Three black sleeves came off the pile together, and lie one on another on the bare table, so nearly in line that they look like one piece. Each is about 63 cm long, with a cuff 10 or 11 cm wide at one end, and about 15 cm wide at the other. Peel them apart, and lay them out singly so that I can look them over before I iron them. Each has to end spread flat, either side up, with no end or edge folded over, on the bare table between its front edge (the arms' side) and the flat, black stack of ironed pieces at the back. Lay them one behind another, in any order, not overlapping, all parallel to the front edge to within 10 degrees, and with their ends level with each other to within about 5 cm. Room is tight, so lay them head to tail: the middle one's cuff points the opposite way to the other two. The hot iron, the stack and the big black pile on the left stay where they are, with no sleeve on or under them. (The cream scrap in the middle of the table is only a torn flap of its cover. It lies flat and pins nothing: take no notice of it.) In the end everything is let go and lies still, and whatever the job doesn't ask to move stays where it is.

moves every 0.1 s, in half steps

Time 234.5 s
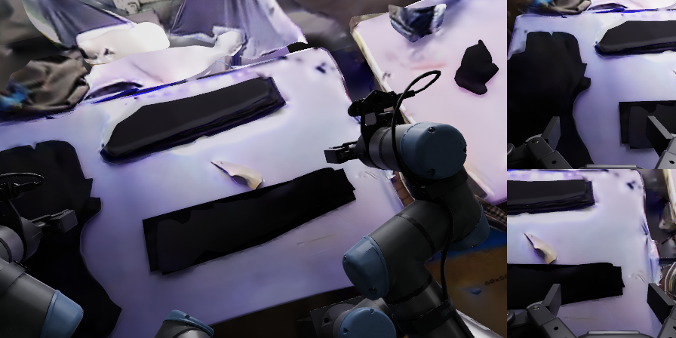C569 R547687334488589544596499529088 L395682291485587548596502526088

R504516503497498499500 L505516502497500499500
R507532505496496497500 L513534502495502498500
R513562511491492496491 L523566504489502497492
R518578516487488493491 L528584505486504496492
R525606521484484491483 L538612507482504496485
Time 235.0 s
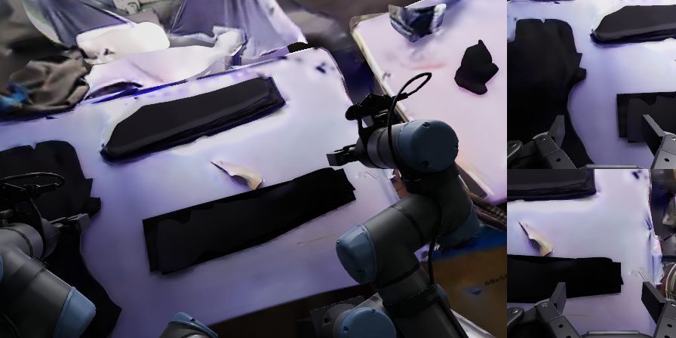C569 R549696335488591539594498533079 L398691292487589543597502525080

R528622521484482491491 L543628508479506495492
R531636524481480490483 L548644508477504495485
R531636524479480491491 L549646510476504493492
R532638526478480489483 L550648509476504493485
R531638524478480489491 L550646509476506493492
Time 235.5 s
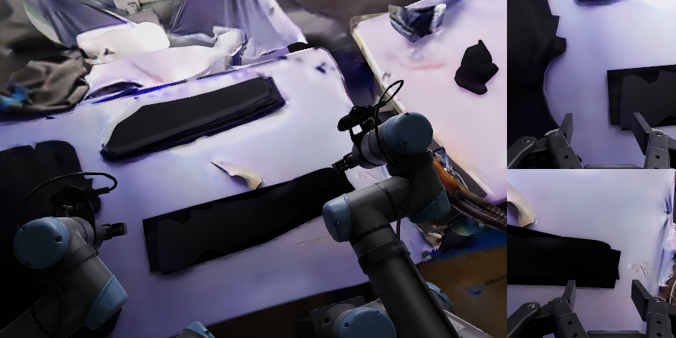C569 R557728341491597522587497549056 L410725294493596525598502521060

R531640524480480488483 L549646507477506495485
R533638523481480490491 L549646507477506495491
R533638523481480490484 L549646507477506495485
R533636523479480491492 L549644507477506495492
R527628520482484492487 L542634507479504495489
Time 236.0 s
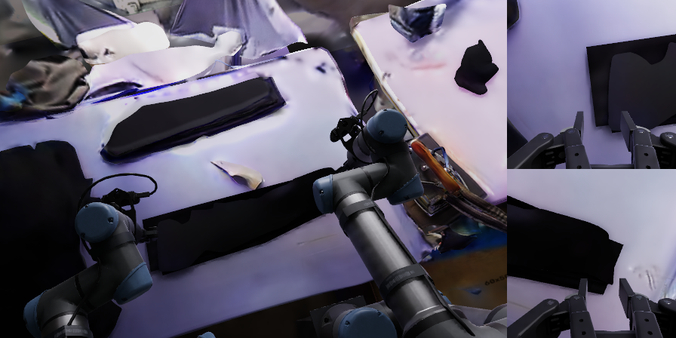C569 R564758347497600506578499562035 L421758295498600508599501516041

R525620516487486493494 L538626507484502495495
R518600513493492495493 L528604505489502497493
R515584510494494497500 L523586504492502498500
R507556505 L512556500
R505542502 L507542501
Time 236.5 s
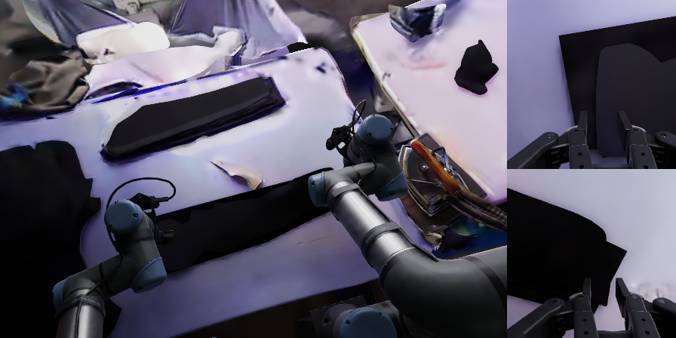C569 R567777349500600500575500567028 L426777296500600500599500514034

R502520499 L504520500
R502510499 L502510499
R502502499
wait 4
R500502500 L500502500
R500504500 L500504500
R500506500 L501506502
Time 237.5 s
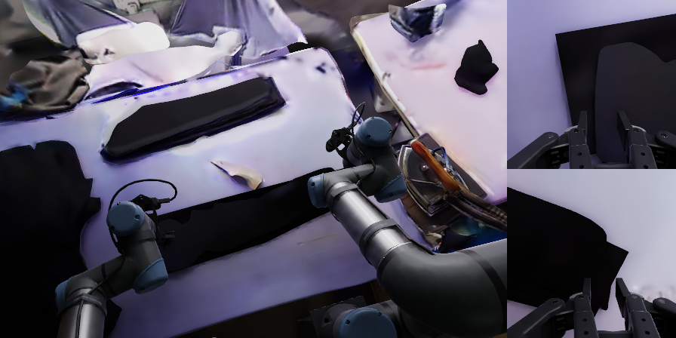C569 R567780349500600500575501567028 L426780296500600500599500514034

R500506500 L501506502
R500504500 L501506502
R500504500 L500504500
R500506500 L502506499
R500506500 L502506499
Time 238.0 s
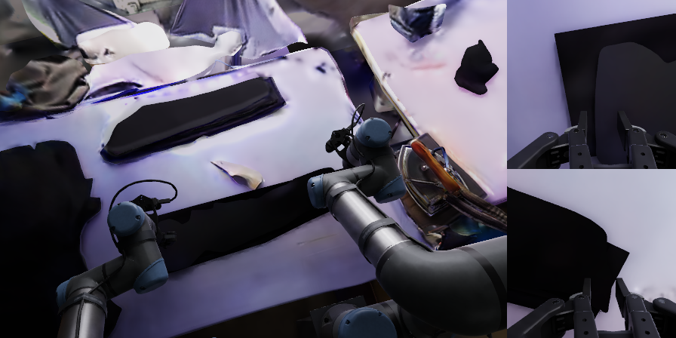C569 R567781349500600500575501567028 L426781296500600500599500514034

R500506500 L501508502
L501506502
R500504500 L500506500
R500504500 L500504500
R500506500 L500506500
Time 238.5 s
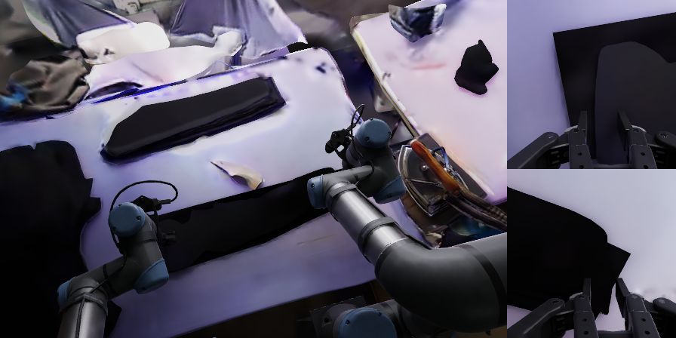C569 R567782349500600500575501567028 L426782296500600500599500514034

R500506500 L501506502
R500506500 L500506500
R500506500 L500506500
R500506500 L500506500
R500504500 L501506502
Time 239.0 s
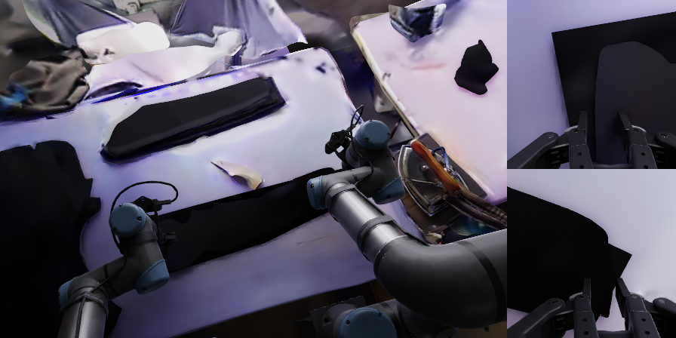C569 R567783349500600500575501567028 L426784296500600500599500514034

R500504500 L500506500
R500504500 L500506500
R500506500 L500506500
R500506500 L501506502
R500506500 L500506500
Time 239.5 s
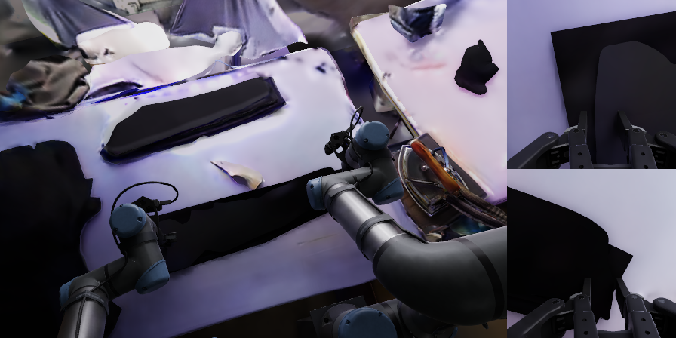C569 R567784349500600500575501567028 L426785296500600500599500514034

R500500500 L500500500
R500500500 L500500500
L500498500
hold
hold
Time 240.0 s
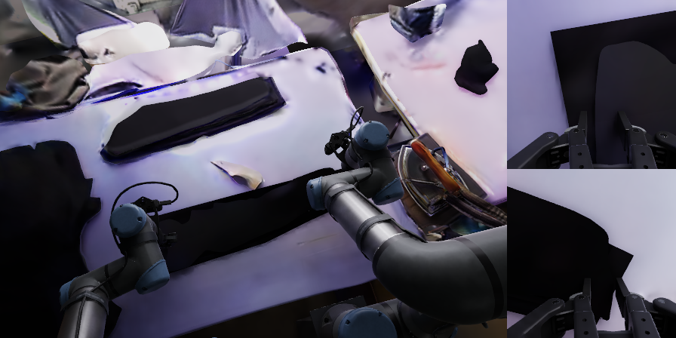C569 R567785349500600499575501567028 L426785296500600500599500514034

hold
R499492503 L500496500
R499486503 L502492499
R499488503500498500472 L502492499500500500466
R499492503500498500472 L501496502500500500466
R499496503500500500474 L501500502500500500468
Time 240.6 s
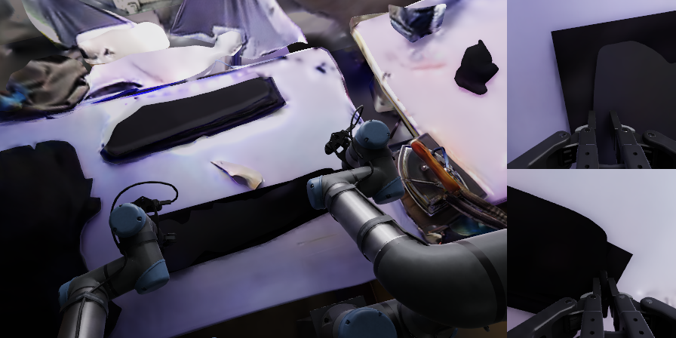C569 R568784349500600499574501567009 L426784296500600500599500514013

R499496503500500500490 L501500502500500500484
R497498504503500501492 L502500499500500500492
R497498504503500501492 L502500499500500500492
R499498503501500502492 L502500499500500500492
hold
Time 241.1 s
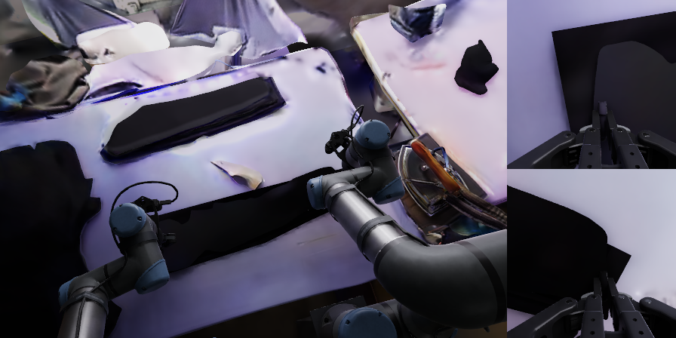C569 R568783349500600500574501567009 L426784296500600500599500514009

hold
hold
hold
hold
hold
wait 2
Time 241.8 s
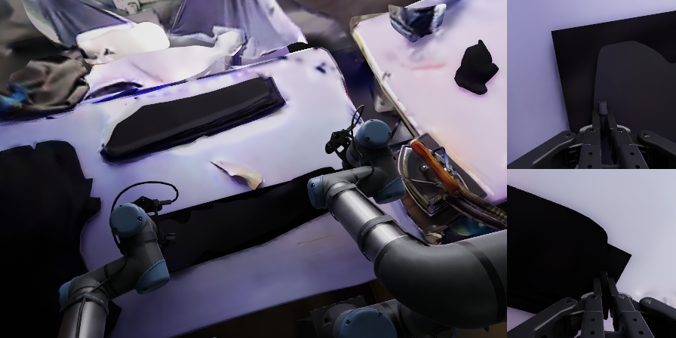C569 R568783349499600499574501567009 L427784296500600500599500514009

hold
hold
hold
hold
hold
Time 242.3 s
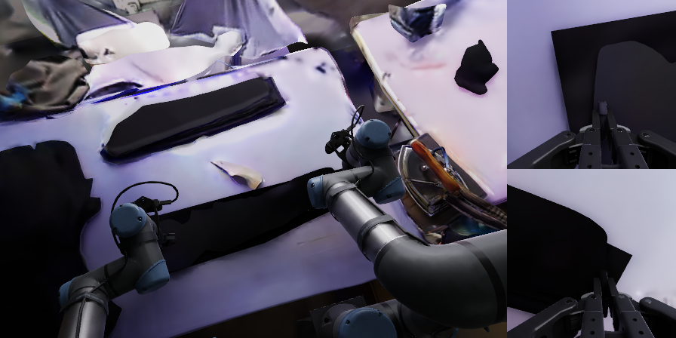C569 R567783349499600499574501567009 L427784296500600500599500514009

R500490500 L500492500
R499482498 L502482499
R500462491 L503462496
R499450485502502499492 L503450494
R502436470 L507438483
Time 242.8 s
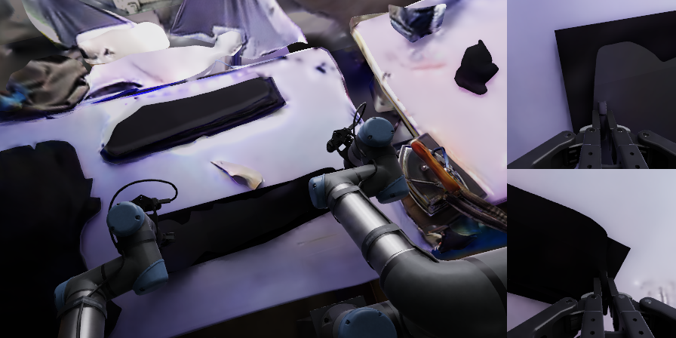C569 R567776347499600500574501567009 L427777295500600500599500514009

R506434456500504500492 L508436473500502500492
R514444429 L510442456500504500492
R517456414500506500492 L512452446500506500492
R524476394500506500492 L515474431500506500492
R525488386499508498492 L515486423500508500492
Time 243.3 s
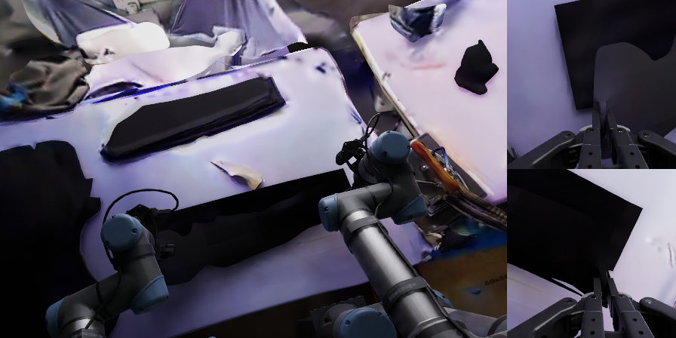C569 R571766330499600500577500564009 L430767283500600500599500511009

R529502382499506498492 L514502417500508500492
R527508383500506500492 L513506420500508500492
R528524392500506500492 L512524425
R525538400498506501492 L511534432500504500492
R521554422 L507552446500504500492
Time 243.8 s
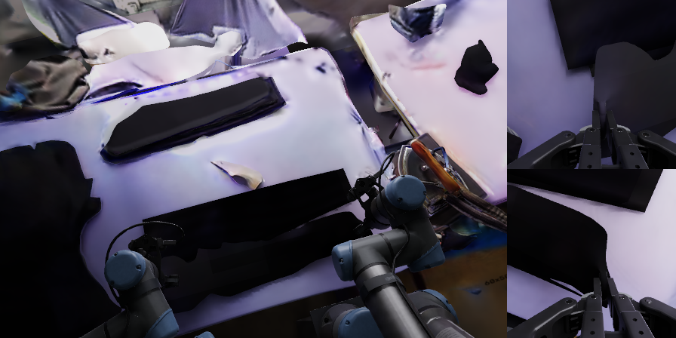C569 R576770307500600500580501560009 L434771266500600500600500506009

R517562436500504500492 L504558457
R512562459 L501560472
R511556469 L498554480500502500492
R506542485 L498538492
R506530490 L497528495
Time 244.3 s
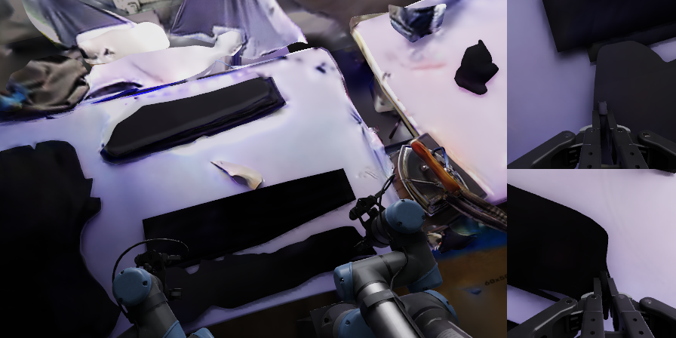C569 R579782299500600500581500559009 L434782261500600500600500504009

R503516496500500500521 L499512498500500500522
R503508496500500500521 L499506498500500500522
R500502496500500500521 L500500500500500500522
R502502495497500499510 L500500500500500500511
R502502495
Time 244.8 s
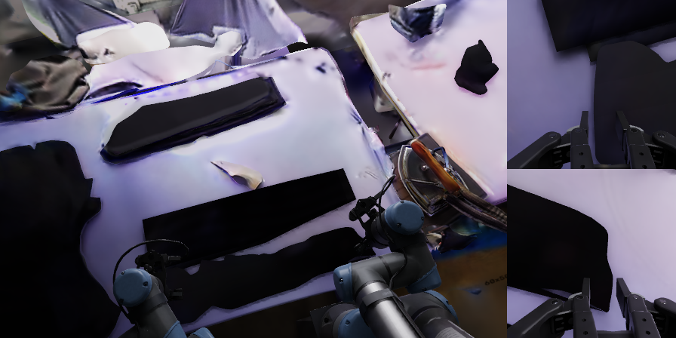C569 R579783299500600500581500559030 L434783261500600500600500504030

hold
hold
hold
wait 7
R498490505 L498490505
R497480511 L496478509
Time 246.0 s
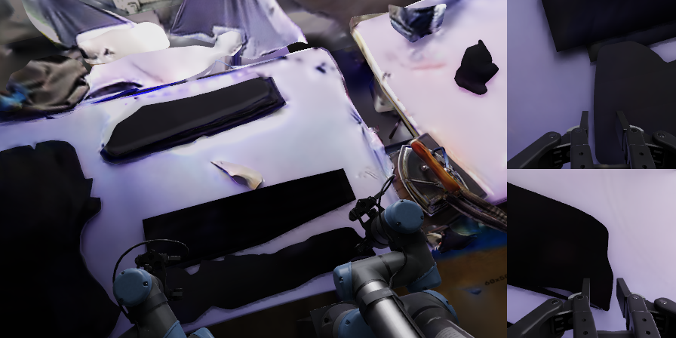C569 R579782299500600499581501559030 L434783261500600500600500504030

R490468528500504500500 L490466524500498500500
R487464539500506500500 L486464533500496500500
R478462564500512500500 L478462555500492500500
R474464578500514500500 L473462567500490500500
R466472601500522500500 L465470587500486500500
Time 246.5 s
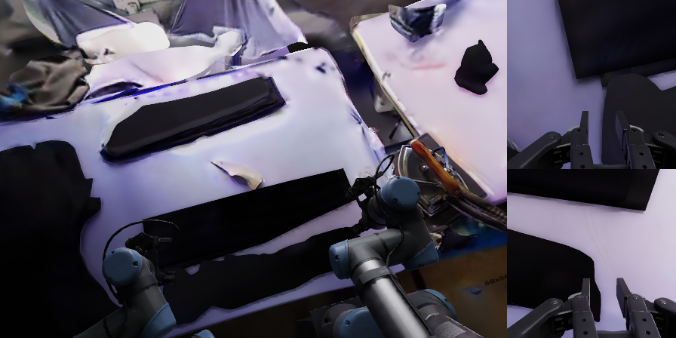C569 R575774312500600499585500553030 L429774272500600500600500509030

R463480611500526500500 L461480596500484500500
R458492620500530500500 L459492604500480500500
R458496620500528500500 L458494603500480500500
R464498606500524500500 L465496590500482500500
R468498592500522500500 L470496578500486500500
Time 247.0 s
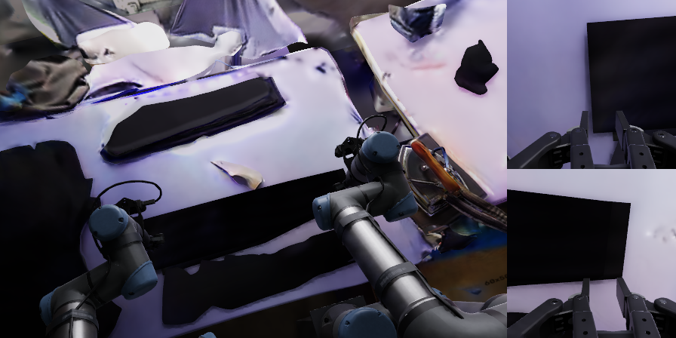C569 R567772335500600500594500535030 L421772292500600500598500522030

R476500565500516500500 L479498557500490500500
R482500551500512500500 L481498545500492500500
R491500525 L492500523
R495502512 L497500511
hold
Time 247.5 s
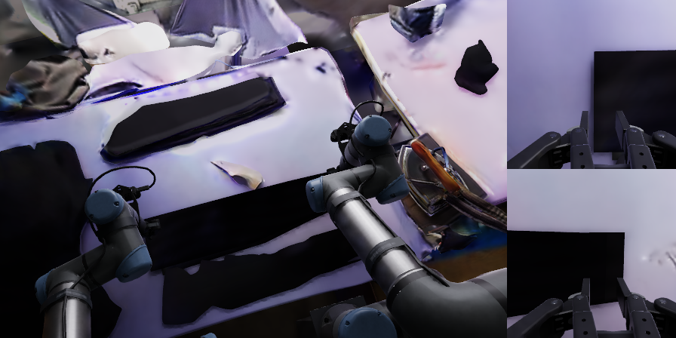C569 R564771346500600500596500527030 L418772300500600500596500527030

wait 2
R501518497 L502516499
R503532494 L502532499
R506554490 L503554496
R505564488 L503562496
R504556491 L503552496
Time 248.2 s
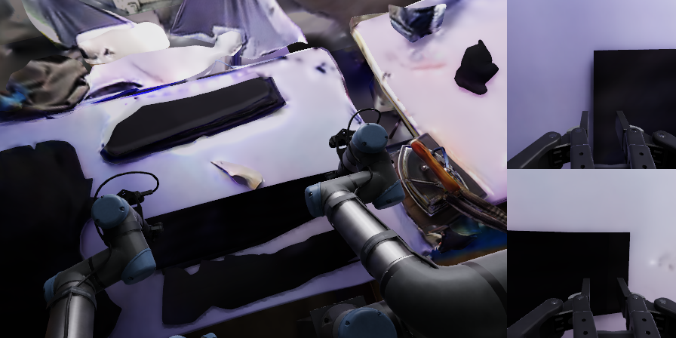C569 R564780345500600500596500527030 L418781300500600500596500527030

R502540495 L502536499
R501518497500502500470 L502516499500502500470
R501510497500502500470 L502508499500502500470
R503502496500502500472 L502500499500500500471
R501500497500500500488 L500500500500500500487
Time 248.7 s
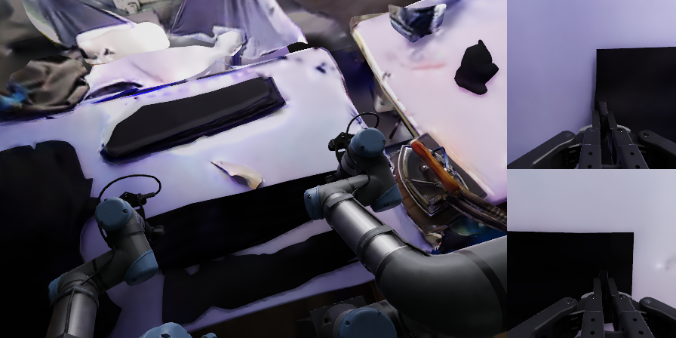C569 R564784345500600500596500527008 L418784300500600500596500527009

R501500497498500501492 L500500500500500500492
R501500497500500500492 L500500500500500500492
R501500497500500500492 L500500500500500500492
hold
hold
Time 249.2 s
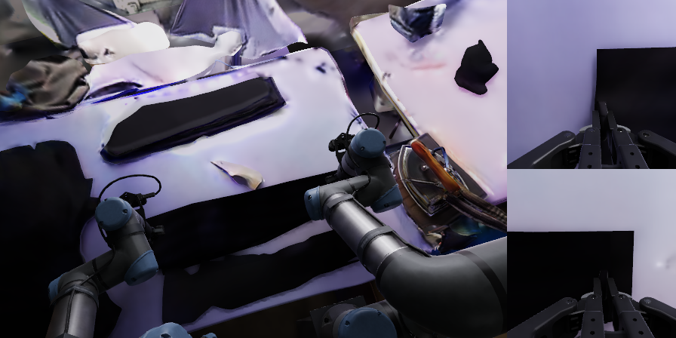C569 R564784344500600500596500527008 L418784300500600500596500527009

hold
hold
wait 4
R498492501 L500490500
R498482501 L501482502
R495462507 L501460506
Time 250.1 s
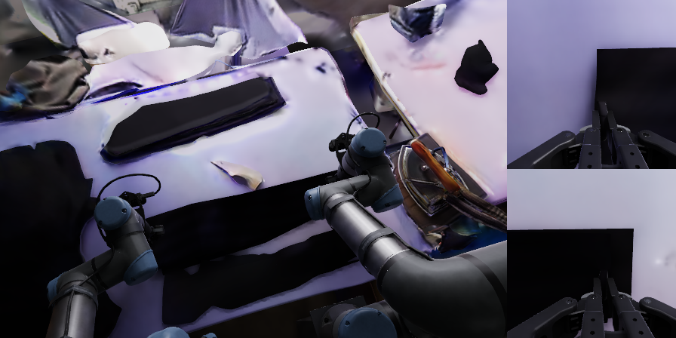C569 R564782344500600500596500527008 L418782300500600500596500527009

R492446515 L500448513
R489432534 L499432528
R486430546 L498432538500498500492
R482438571500498500492 L493438558
R481448586 L489450572500496500492
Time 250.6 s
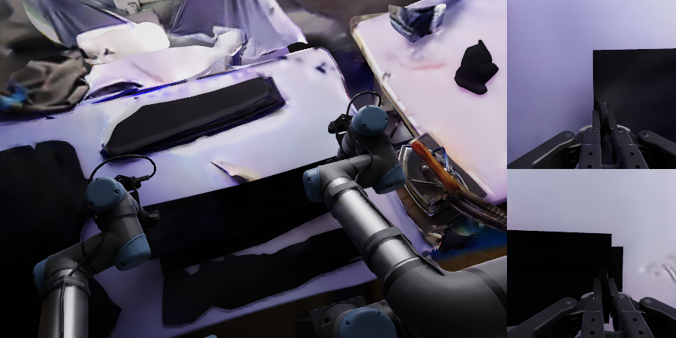C569 R562768353500600500596500527008 L417769308500600500596500528009

R479470607500496500492 L486472592
R478484614 L485486599500496500492
R476500623500496500492 L482502605
R476504623 L481506604500496500492
R479520616500496500492 L482522596
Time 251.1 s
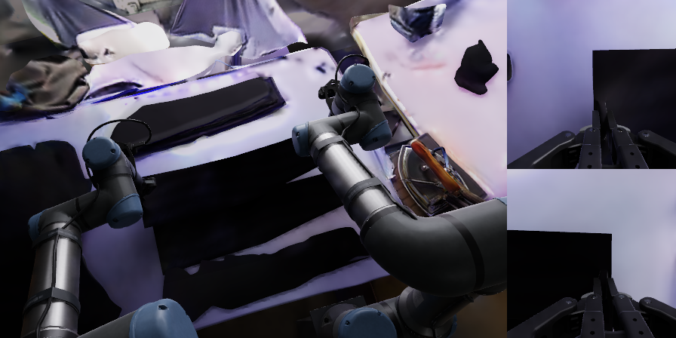C569 R556766379500600500596500530008 L414766331500600500595500530009

R483534607 L484534588500496500492
R487552585 L485554569
R491560571500498500492 L488562557
R495562549 L491562537
R498556538 L494556526
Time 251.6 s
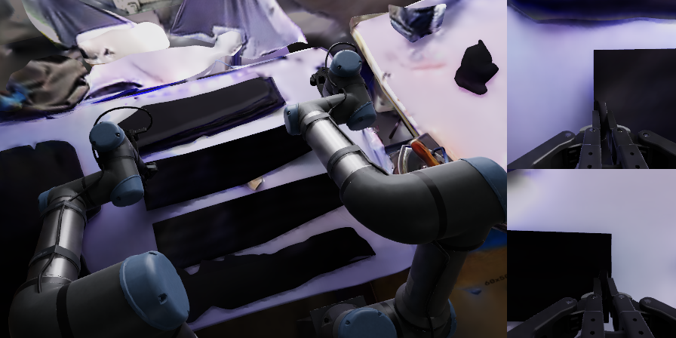C569 R554777395500600499595501531008 L411777344500600500595500531009

R499542519 L496542514
R501528511 L497530506
R501514506502500499522 L499514503500498500522
R501508502500500500522 L500506500500498500522
R500504500500500500522 L502504499500498500522
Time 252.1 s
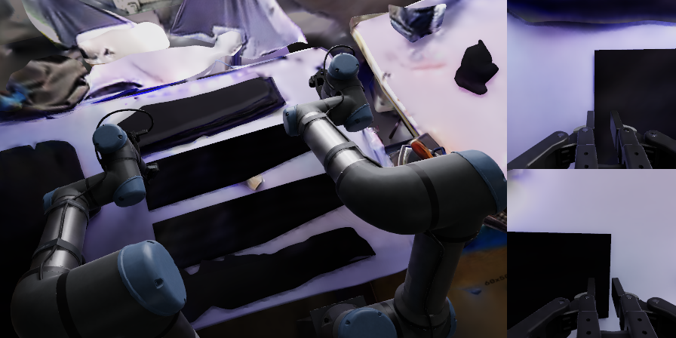C569 R554782397500600500595500531025 L410783346500600500595500532025

R500504500500500500510 L502502499500500500511
hold
hold
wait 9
R503488494 L502490495
R508476489 L503478489
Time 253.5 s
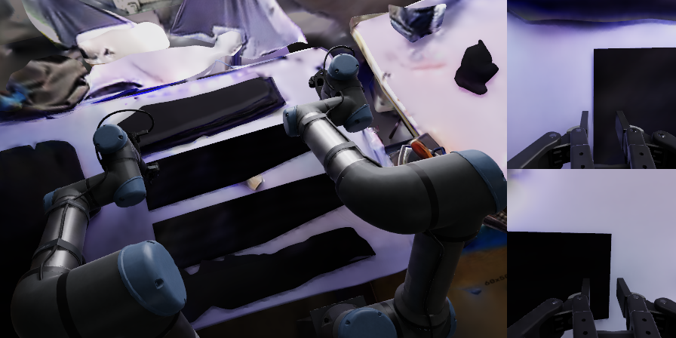C569 R554782397500600500595500531030 L410782345500600500595500532030

R519458476501500502500 L506464478
R526446468 L508460473
R539432447502500508500 L510460460
R549424435503500510500 L512462455
R563422418505502513500 L513472448
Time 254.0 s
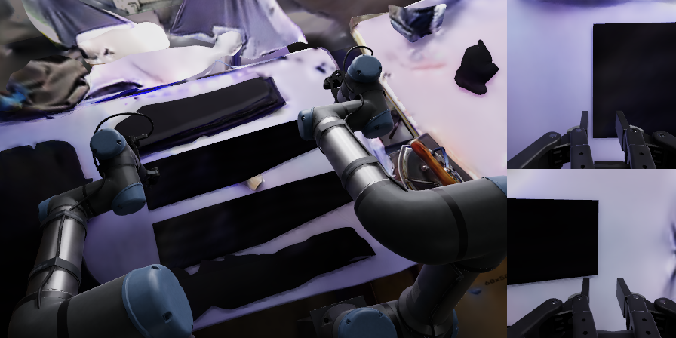C569 R562769386495600501595504531030 L413775337500600500595500532030

R568424411507502512500 L514482447
R573426404508502514500 L515492444
R573426404506502515500 L516492446
R575426403506502515500 L514494447500502500500
R575428403506502515500 L514496447
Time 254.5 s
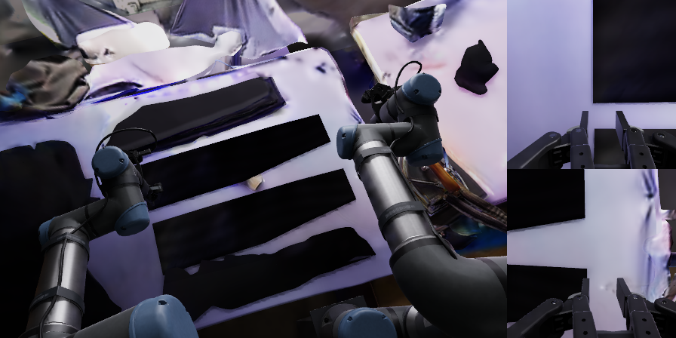C569 R578753365485599506595513530030 L417773325500600499595500531030

R575428403509502516500 L514496447
R575428403507502517500 L516496446
R574428401507502517500 L516496446
R574428401506502515500 L515496444
R574428401508502514500 L513496445503502501500
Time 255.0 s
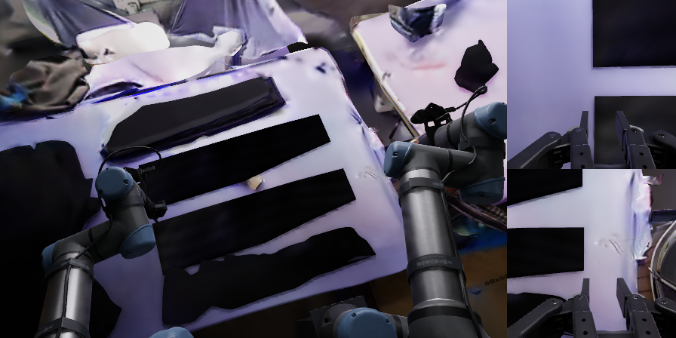C569 R595738342473596511593523529030 L421773312500600499595500531030

R574428401506502515500 L514496447
R572426406508502514500 L515498448
R571426409508502514500 L515496448
R563434420507502512500 L514496454
R556444431507502512500 L510496460
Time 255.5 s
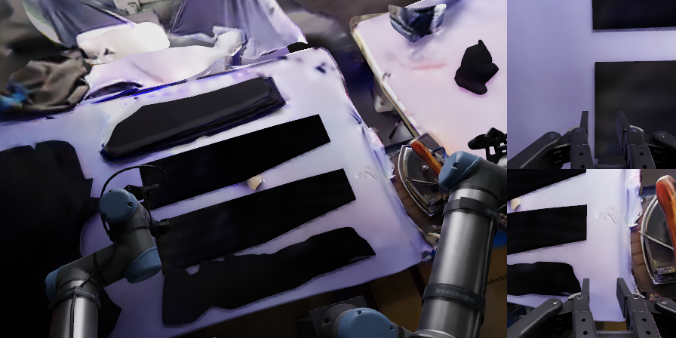C569 R611723322462591515590532529030 L425772300500600500595500530030

R539458451505502509500 L507498471
R532466462506502506500 L504498477
R515480481 L503498489
R507488492 L500498496
R500494500
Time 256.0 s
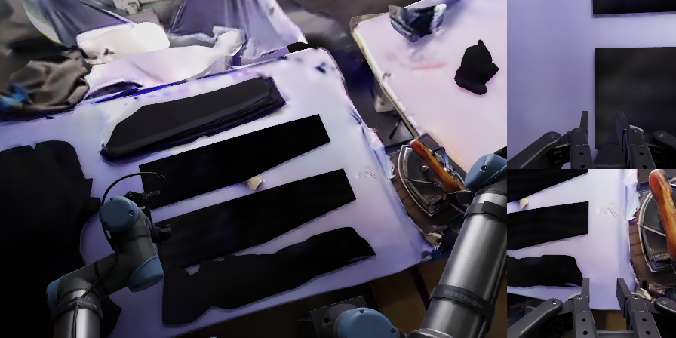C569 R616719315459589518589535529030 L426772297500600500595500530030

R501494502
R501494502
R499496503
R498498501
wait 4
L500512500
L501524502
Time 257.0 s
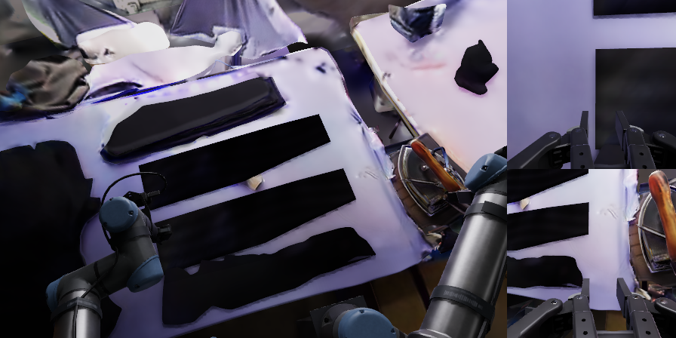C569 R616718315459589518589535529030 L425773297500600501595500530030

L501542502
L501552502
L500554500
L500550500
L502536499
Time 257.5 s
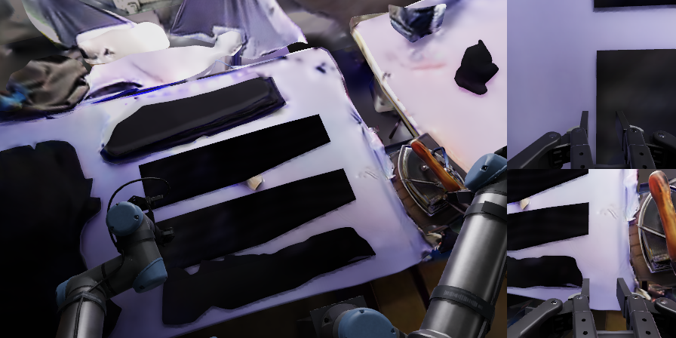C569 R616718315459589518589535529030 L425783297500600501595500530030

L502526499
L502512499500500500470
L502506499500500500470
L502502499500500500471
L502502499500500500488
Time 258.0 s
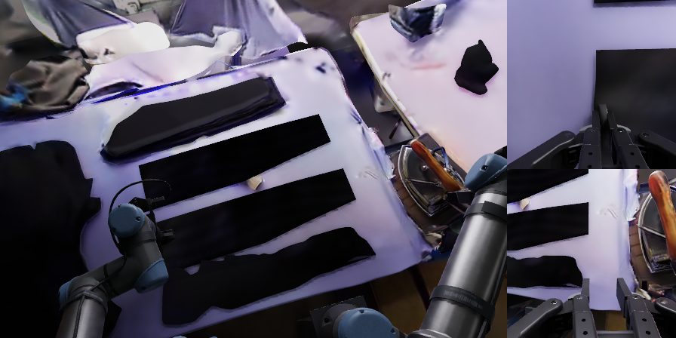C569 R616718315459589518589535529030 L425786297500600501595500530009

L502502499500500500492
L502502499500500500492
L500500500498500501492
hold
hold
hold
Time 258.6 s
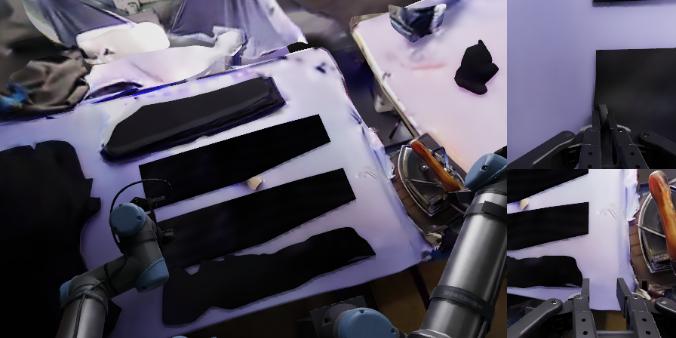C569 R616718315459589518589535529030 L425786297499600500595501530009

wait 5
L496490502
L493480504
L484454504
L477436503501498502492
L467404502500498504492
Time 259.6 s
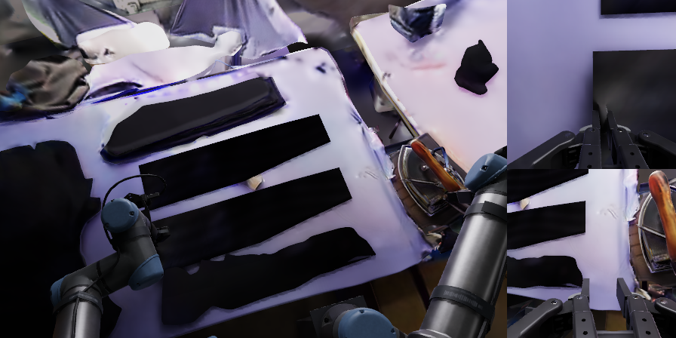C569 R616718315459589518589535529030 L423777298499600500595501531009

L464386501498498505492
L460362497498500508492
L459356492498500508492
L458346489499500510492
L458344489498500508492
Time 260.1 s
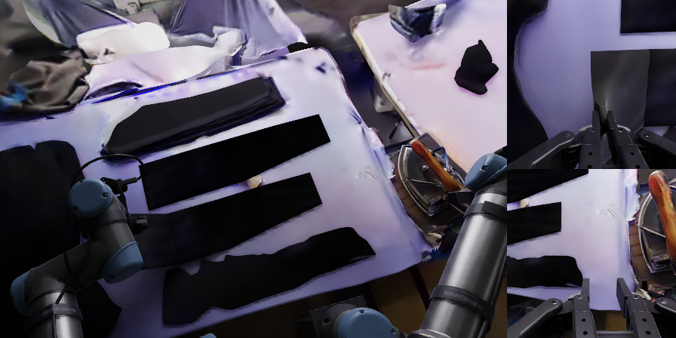C569 R616718315459589518589535529030 L414746296493600498595507531009

L457338487497500511492
L457336487497500511492
L456334485496500514492
L456334485497500511492
L457334484495500512492
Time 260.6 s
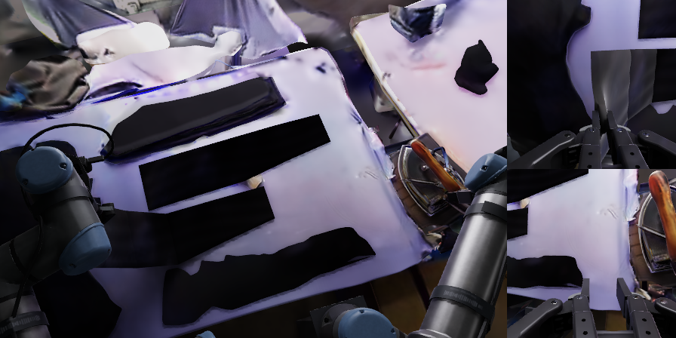C569 R616718315459589518589535529030 L404709293484599495594517531009

L457334484497500511492
L458334486496500514492
L456334485498500513492
L461340487495500512492
L463348486497500511492
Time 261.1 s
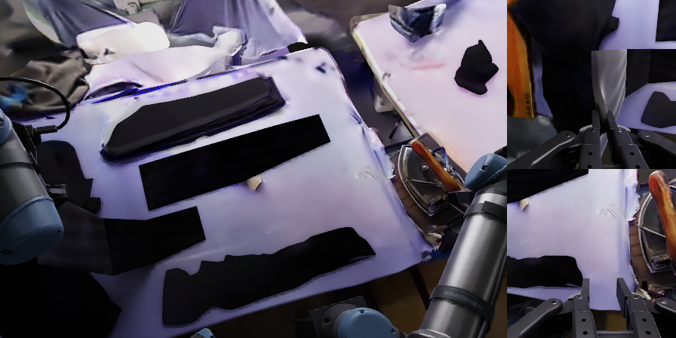C569 R616718315459589518589535529030 L394672290475596492592526530009

L469362489497500511492
L473372492499500510492
L481388494498500508492
L486398496497500506492
L491406496497500506492
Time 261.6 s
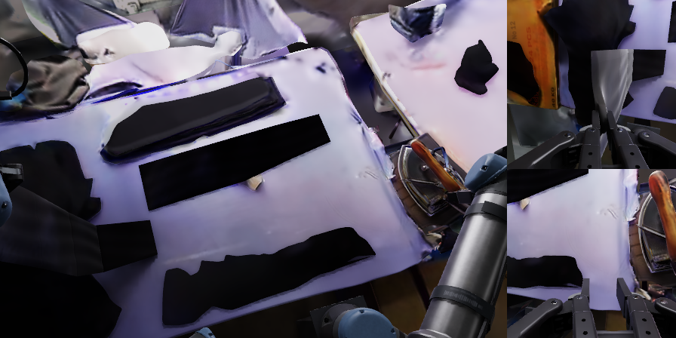C569 R616718315459589518589535529030 L390647289469594490590533530009

L492408498497500506492
L497414499498500508492
L501418502498500508492
L519434506
L531446511
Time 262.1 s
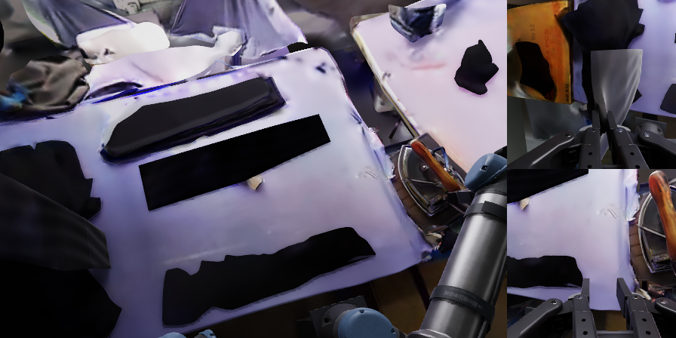C569 R616718315459589518589535529030 L390626289464592488588538529009

L555470518
L570482524
L586508528502500492492
L591522530504500486492
L597546532507500476492
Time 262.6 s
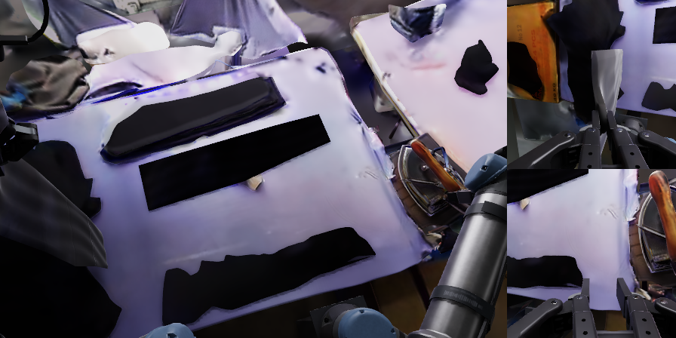C569 R616718315459589518589535529030 L407626295469594490590533530009

L600558532508500473492
L602572533511500469492
L604578532510500472492
L603588530509500475492
L601590531508500477492
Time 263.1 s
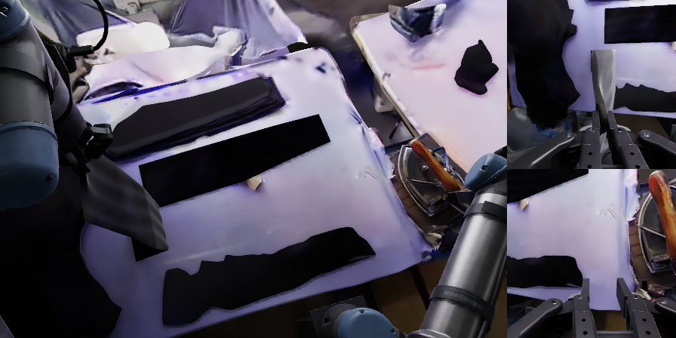C569 R616718315459589518589535529030 L428641301488599496594512531009

L590580526507500483492
L577570524506500485492
L557552517504500491492
L543540513502500492492
L522518506
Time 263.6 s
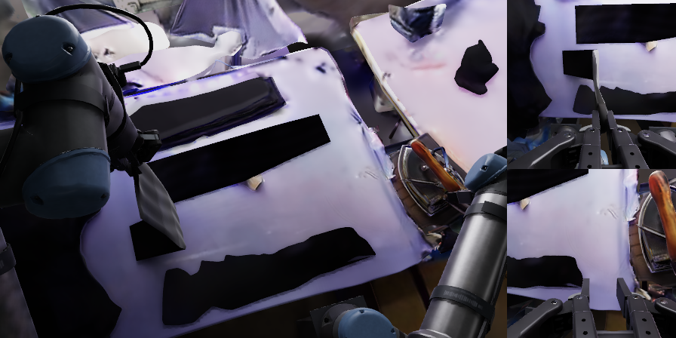C569 R616718315459589518589535529030 L444657307499600500595501531009

L510506501
hold
hold
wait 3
L515506506
L531512511
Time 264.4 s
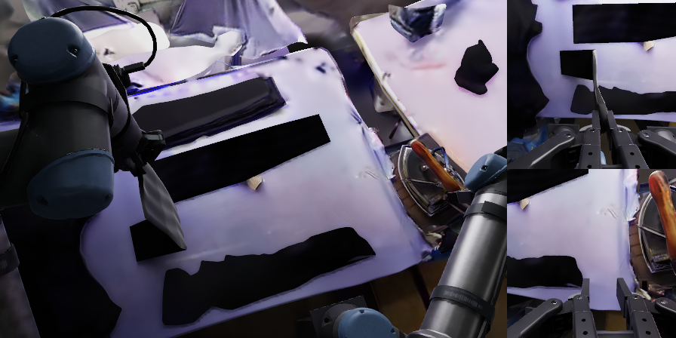C569 R616718315459589518589535529030 L447657307500600500595500531009

L557524521
L572532524
L595548533
L609560537
L615576540
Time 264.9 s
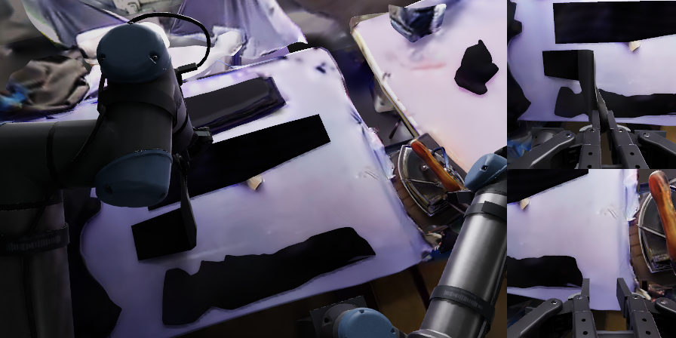C569 R616718315459589518589535529030 L466667313500600500595500531009

L615582540
L611592537
L611596537
L608602535
L606604536
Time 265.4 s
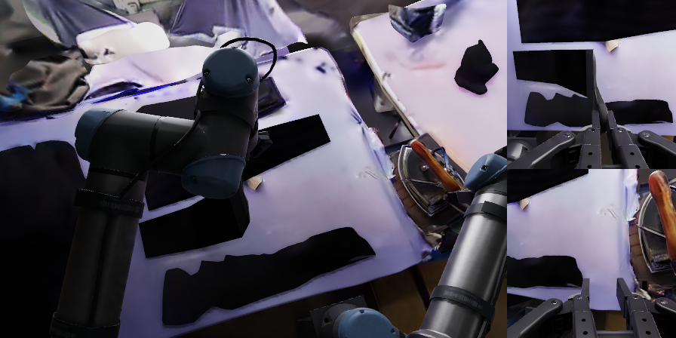C569 R616718315459589518589535529030 L491687322500600500595500531009

L604606537
L604606537
L605606534
L604608532
L602608533
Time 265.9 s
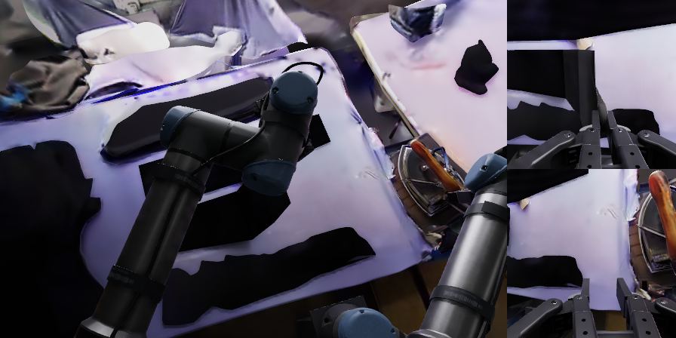C569 R616718315459589518589535529030 L515711330500600500595500531009

L601608534
L597604532
L592600532
L586596528
L582594529
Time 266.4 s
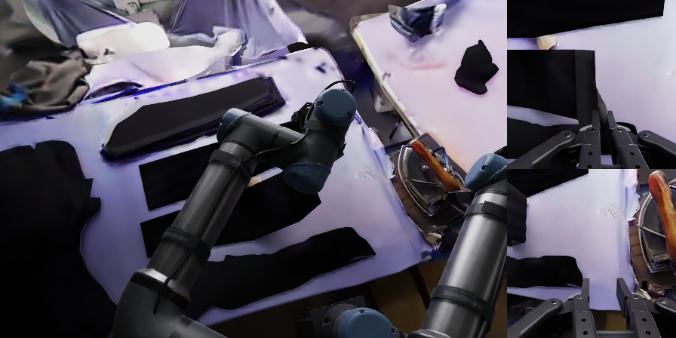C569 R616718315459589518589535529030 L536733337500600500595500531009

L577590524
L573588526
L572586524
L572588524
L571588523
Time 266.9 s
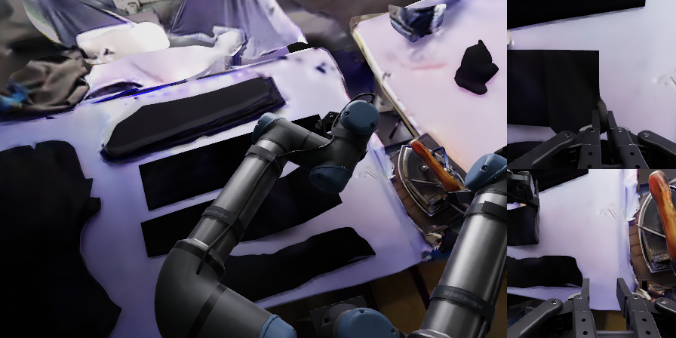C569 R616718315459589518589535529030 L553752342500600500595500531009

L570588524
L562588521
L556586520
L544584515
L538582511
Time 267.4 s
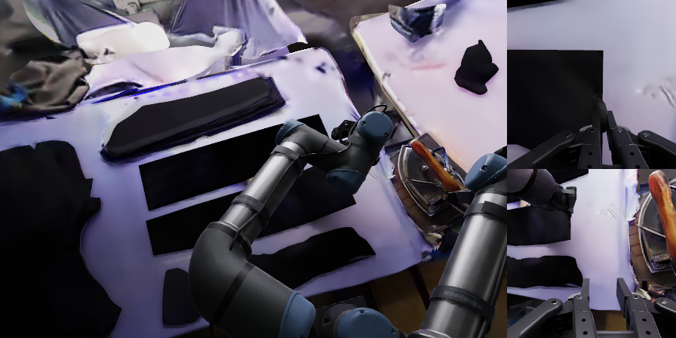C569 R616718315459589518589535529030 L565771346500600500595500531009

L524574507
L517564507
L509548504
L508536502
L504520500500500500521
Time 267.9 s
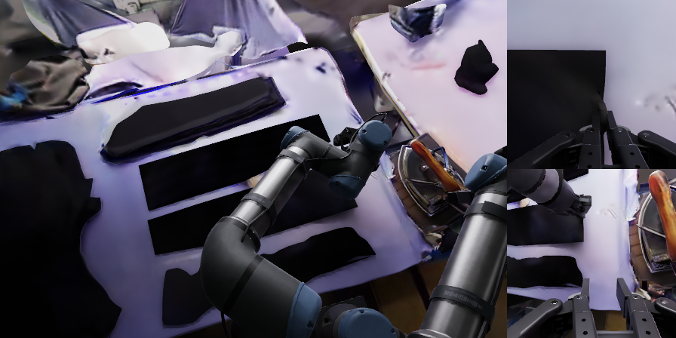C569 R616718315459589518589535529030 L569782348500600500595500531009

L502512499500500500521
L500504500500500500521
L500504500500500500511
hold
hold
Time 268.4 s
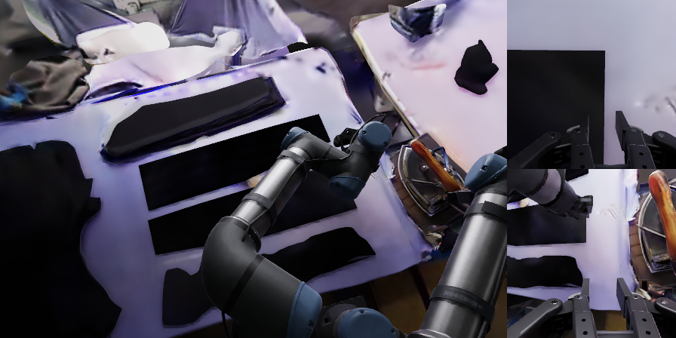C569 R616718315459589518589535529030 L569783348500600500595500531030

hold
hold
hold
hold
hold
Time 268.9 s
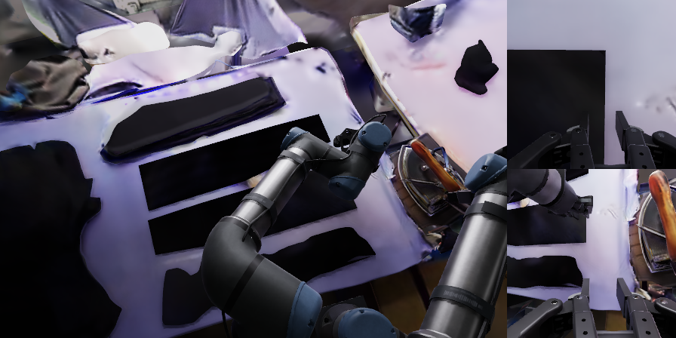C569 R616718315459589518589535529030 L569783348500600500595500531030

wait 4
L497486499
L497474499
L487448493
L479430491
L458406482504500503500
L444396476505500502500
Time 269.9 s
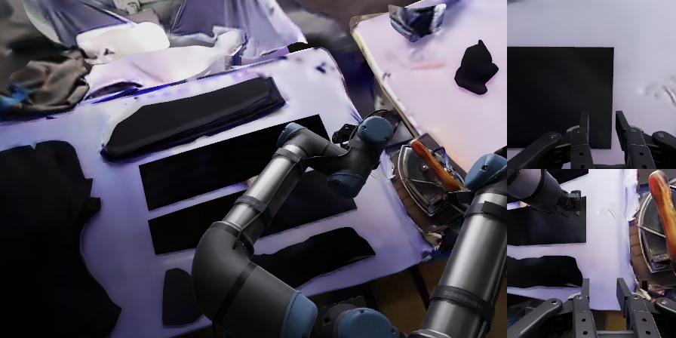C569 R616718315459589518589535529030 L564770345499600501595501531030

L424386464508500502500
L414384458507500501500
L404382454508500502500
L403384455508500502500
L402384453508500502500
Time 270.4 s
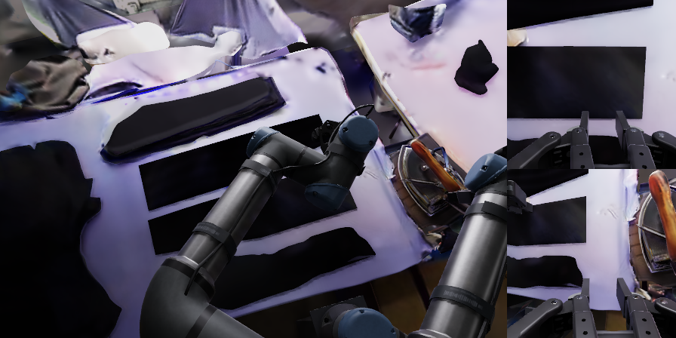C569 R616718315459589518589535529030 L545745335498600507595500531030

L402384453508500502500
L403384452508500502500
L403384452508500502500
L403384451508500502500
L401384452508500502500
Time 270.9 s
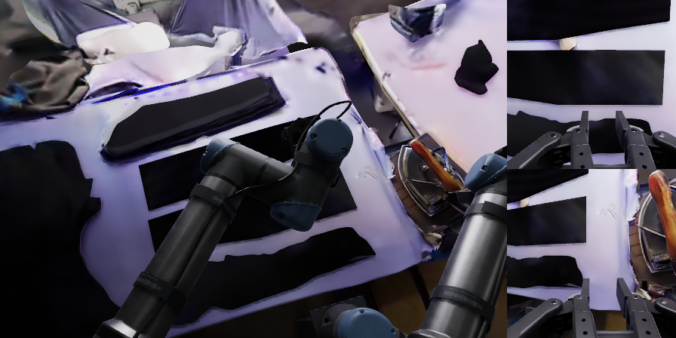C569 R616718315459589518589535529030 L523720324496599513595500531030

L401386452508500502500
L402386453508500502500
L403386452508500502500
L405388451508500502500
L416404459506500503500
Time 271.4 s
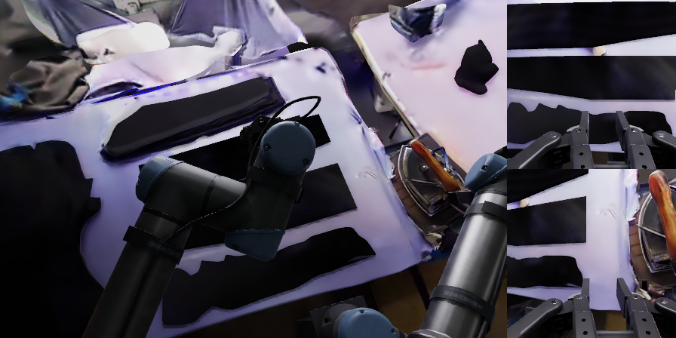C569 R616718315459589518589535529030 L502695313494598518595500531030

L426414465505498502500
L447438474
L459450479504500500500
L481474490
L491486496
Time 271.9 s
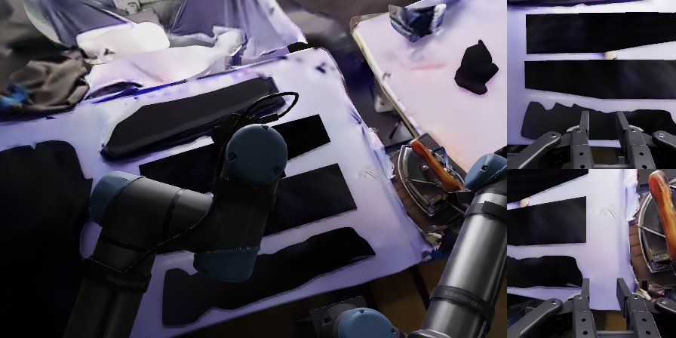C569 R616718315459589518589535529030 L492684309493598521595500531030

L497496499
L497498499
hold
hold
hold
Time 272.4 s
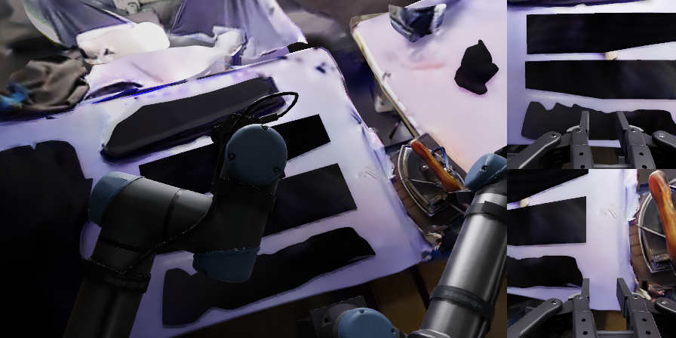C569 R616718315459589518589535529030 L492684308493598521595500531030

hold
hold
hold
hold
hold
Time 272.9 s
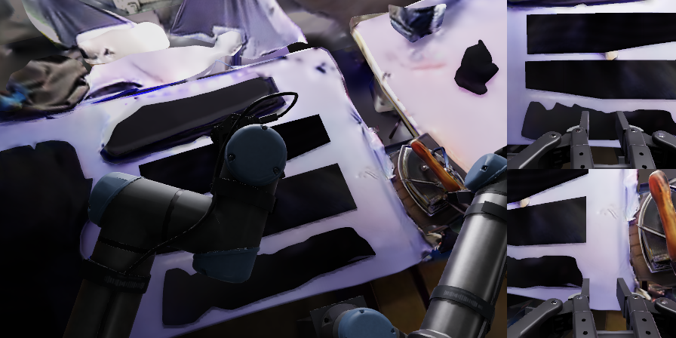C569 R616718315459589518589535529030 L492684308493598521595500531030

hold
hold
hold
hold
hold
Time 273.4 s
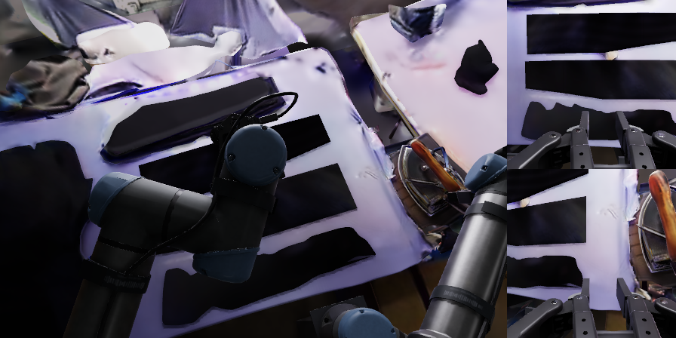C569 R616718315459589518589535529030 L492684308493598521595500531030

done
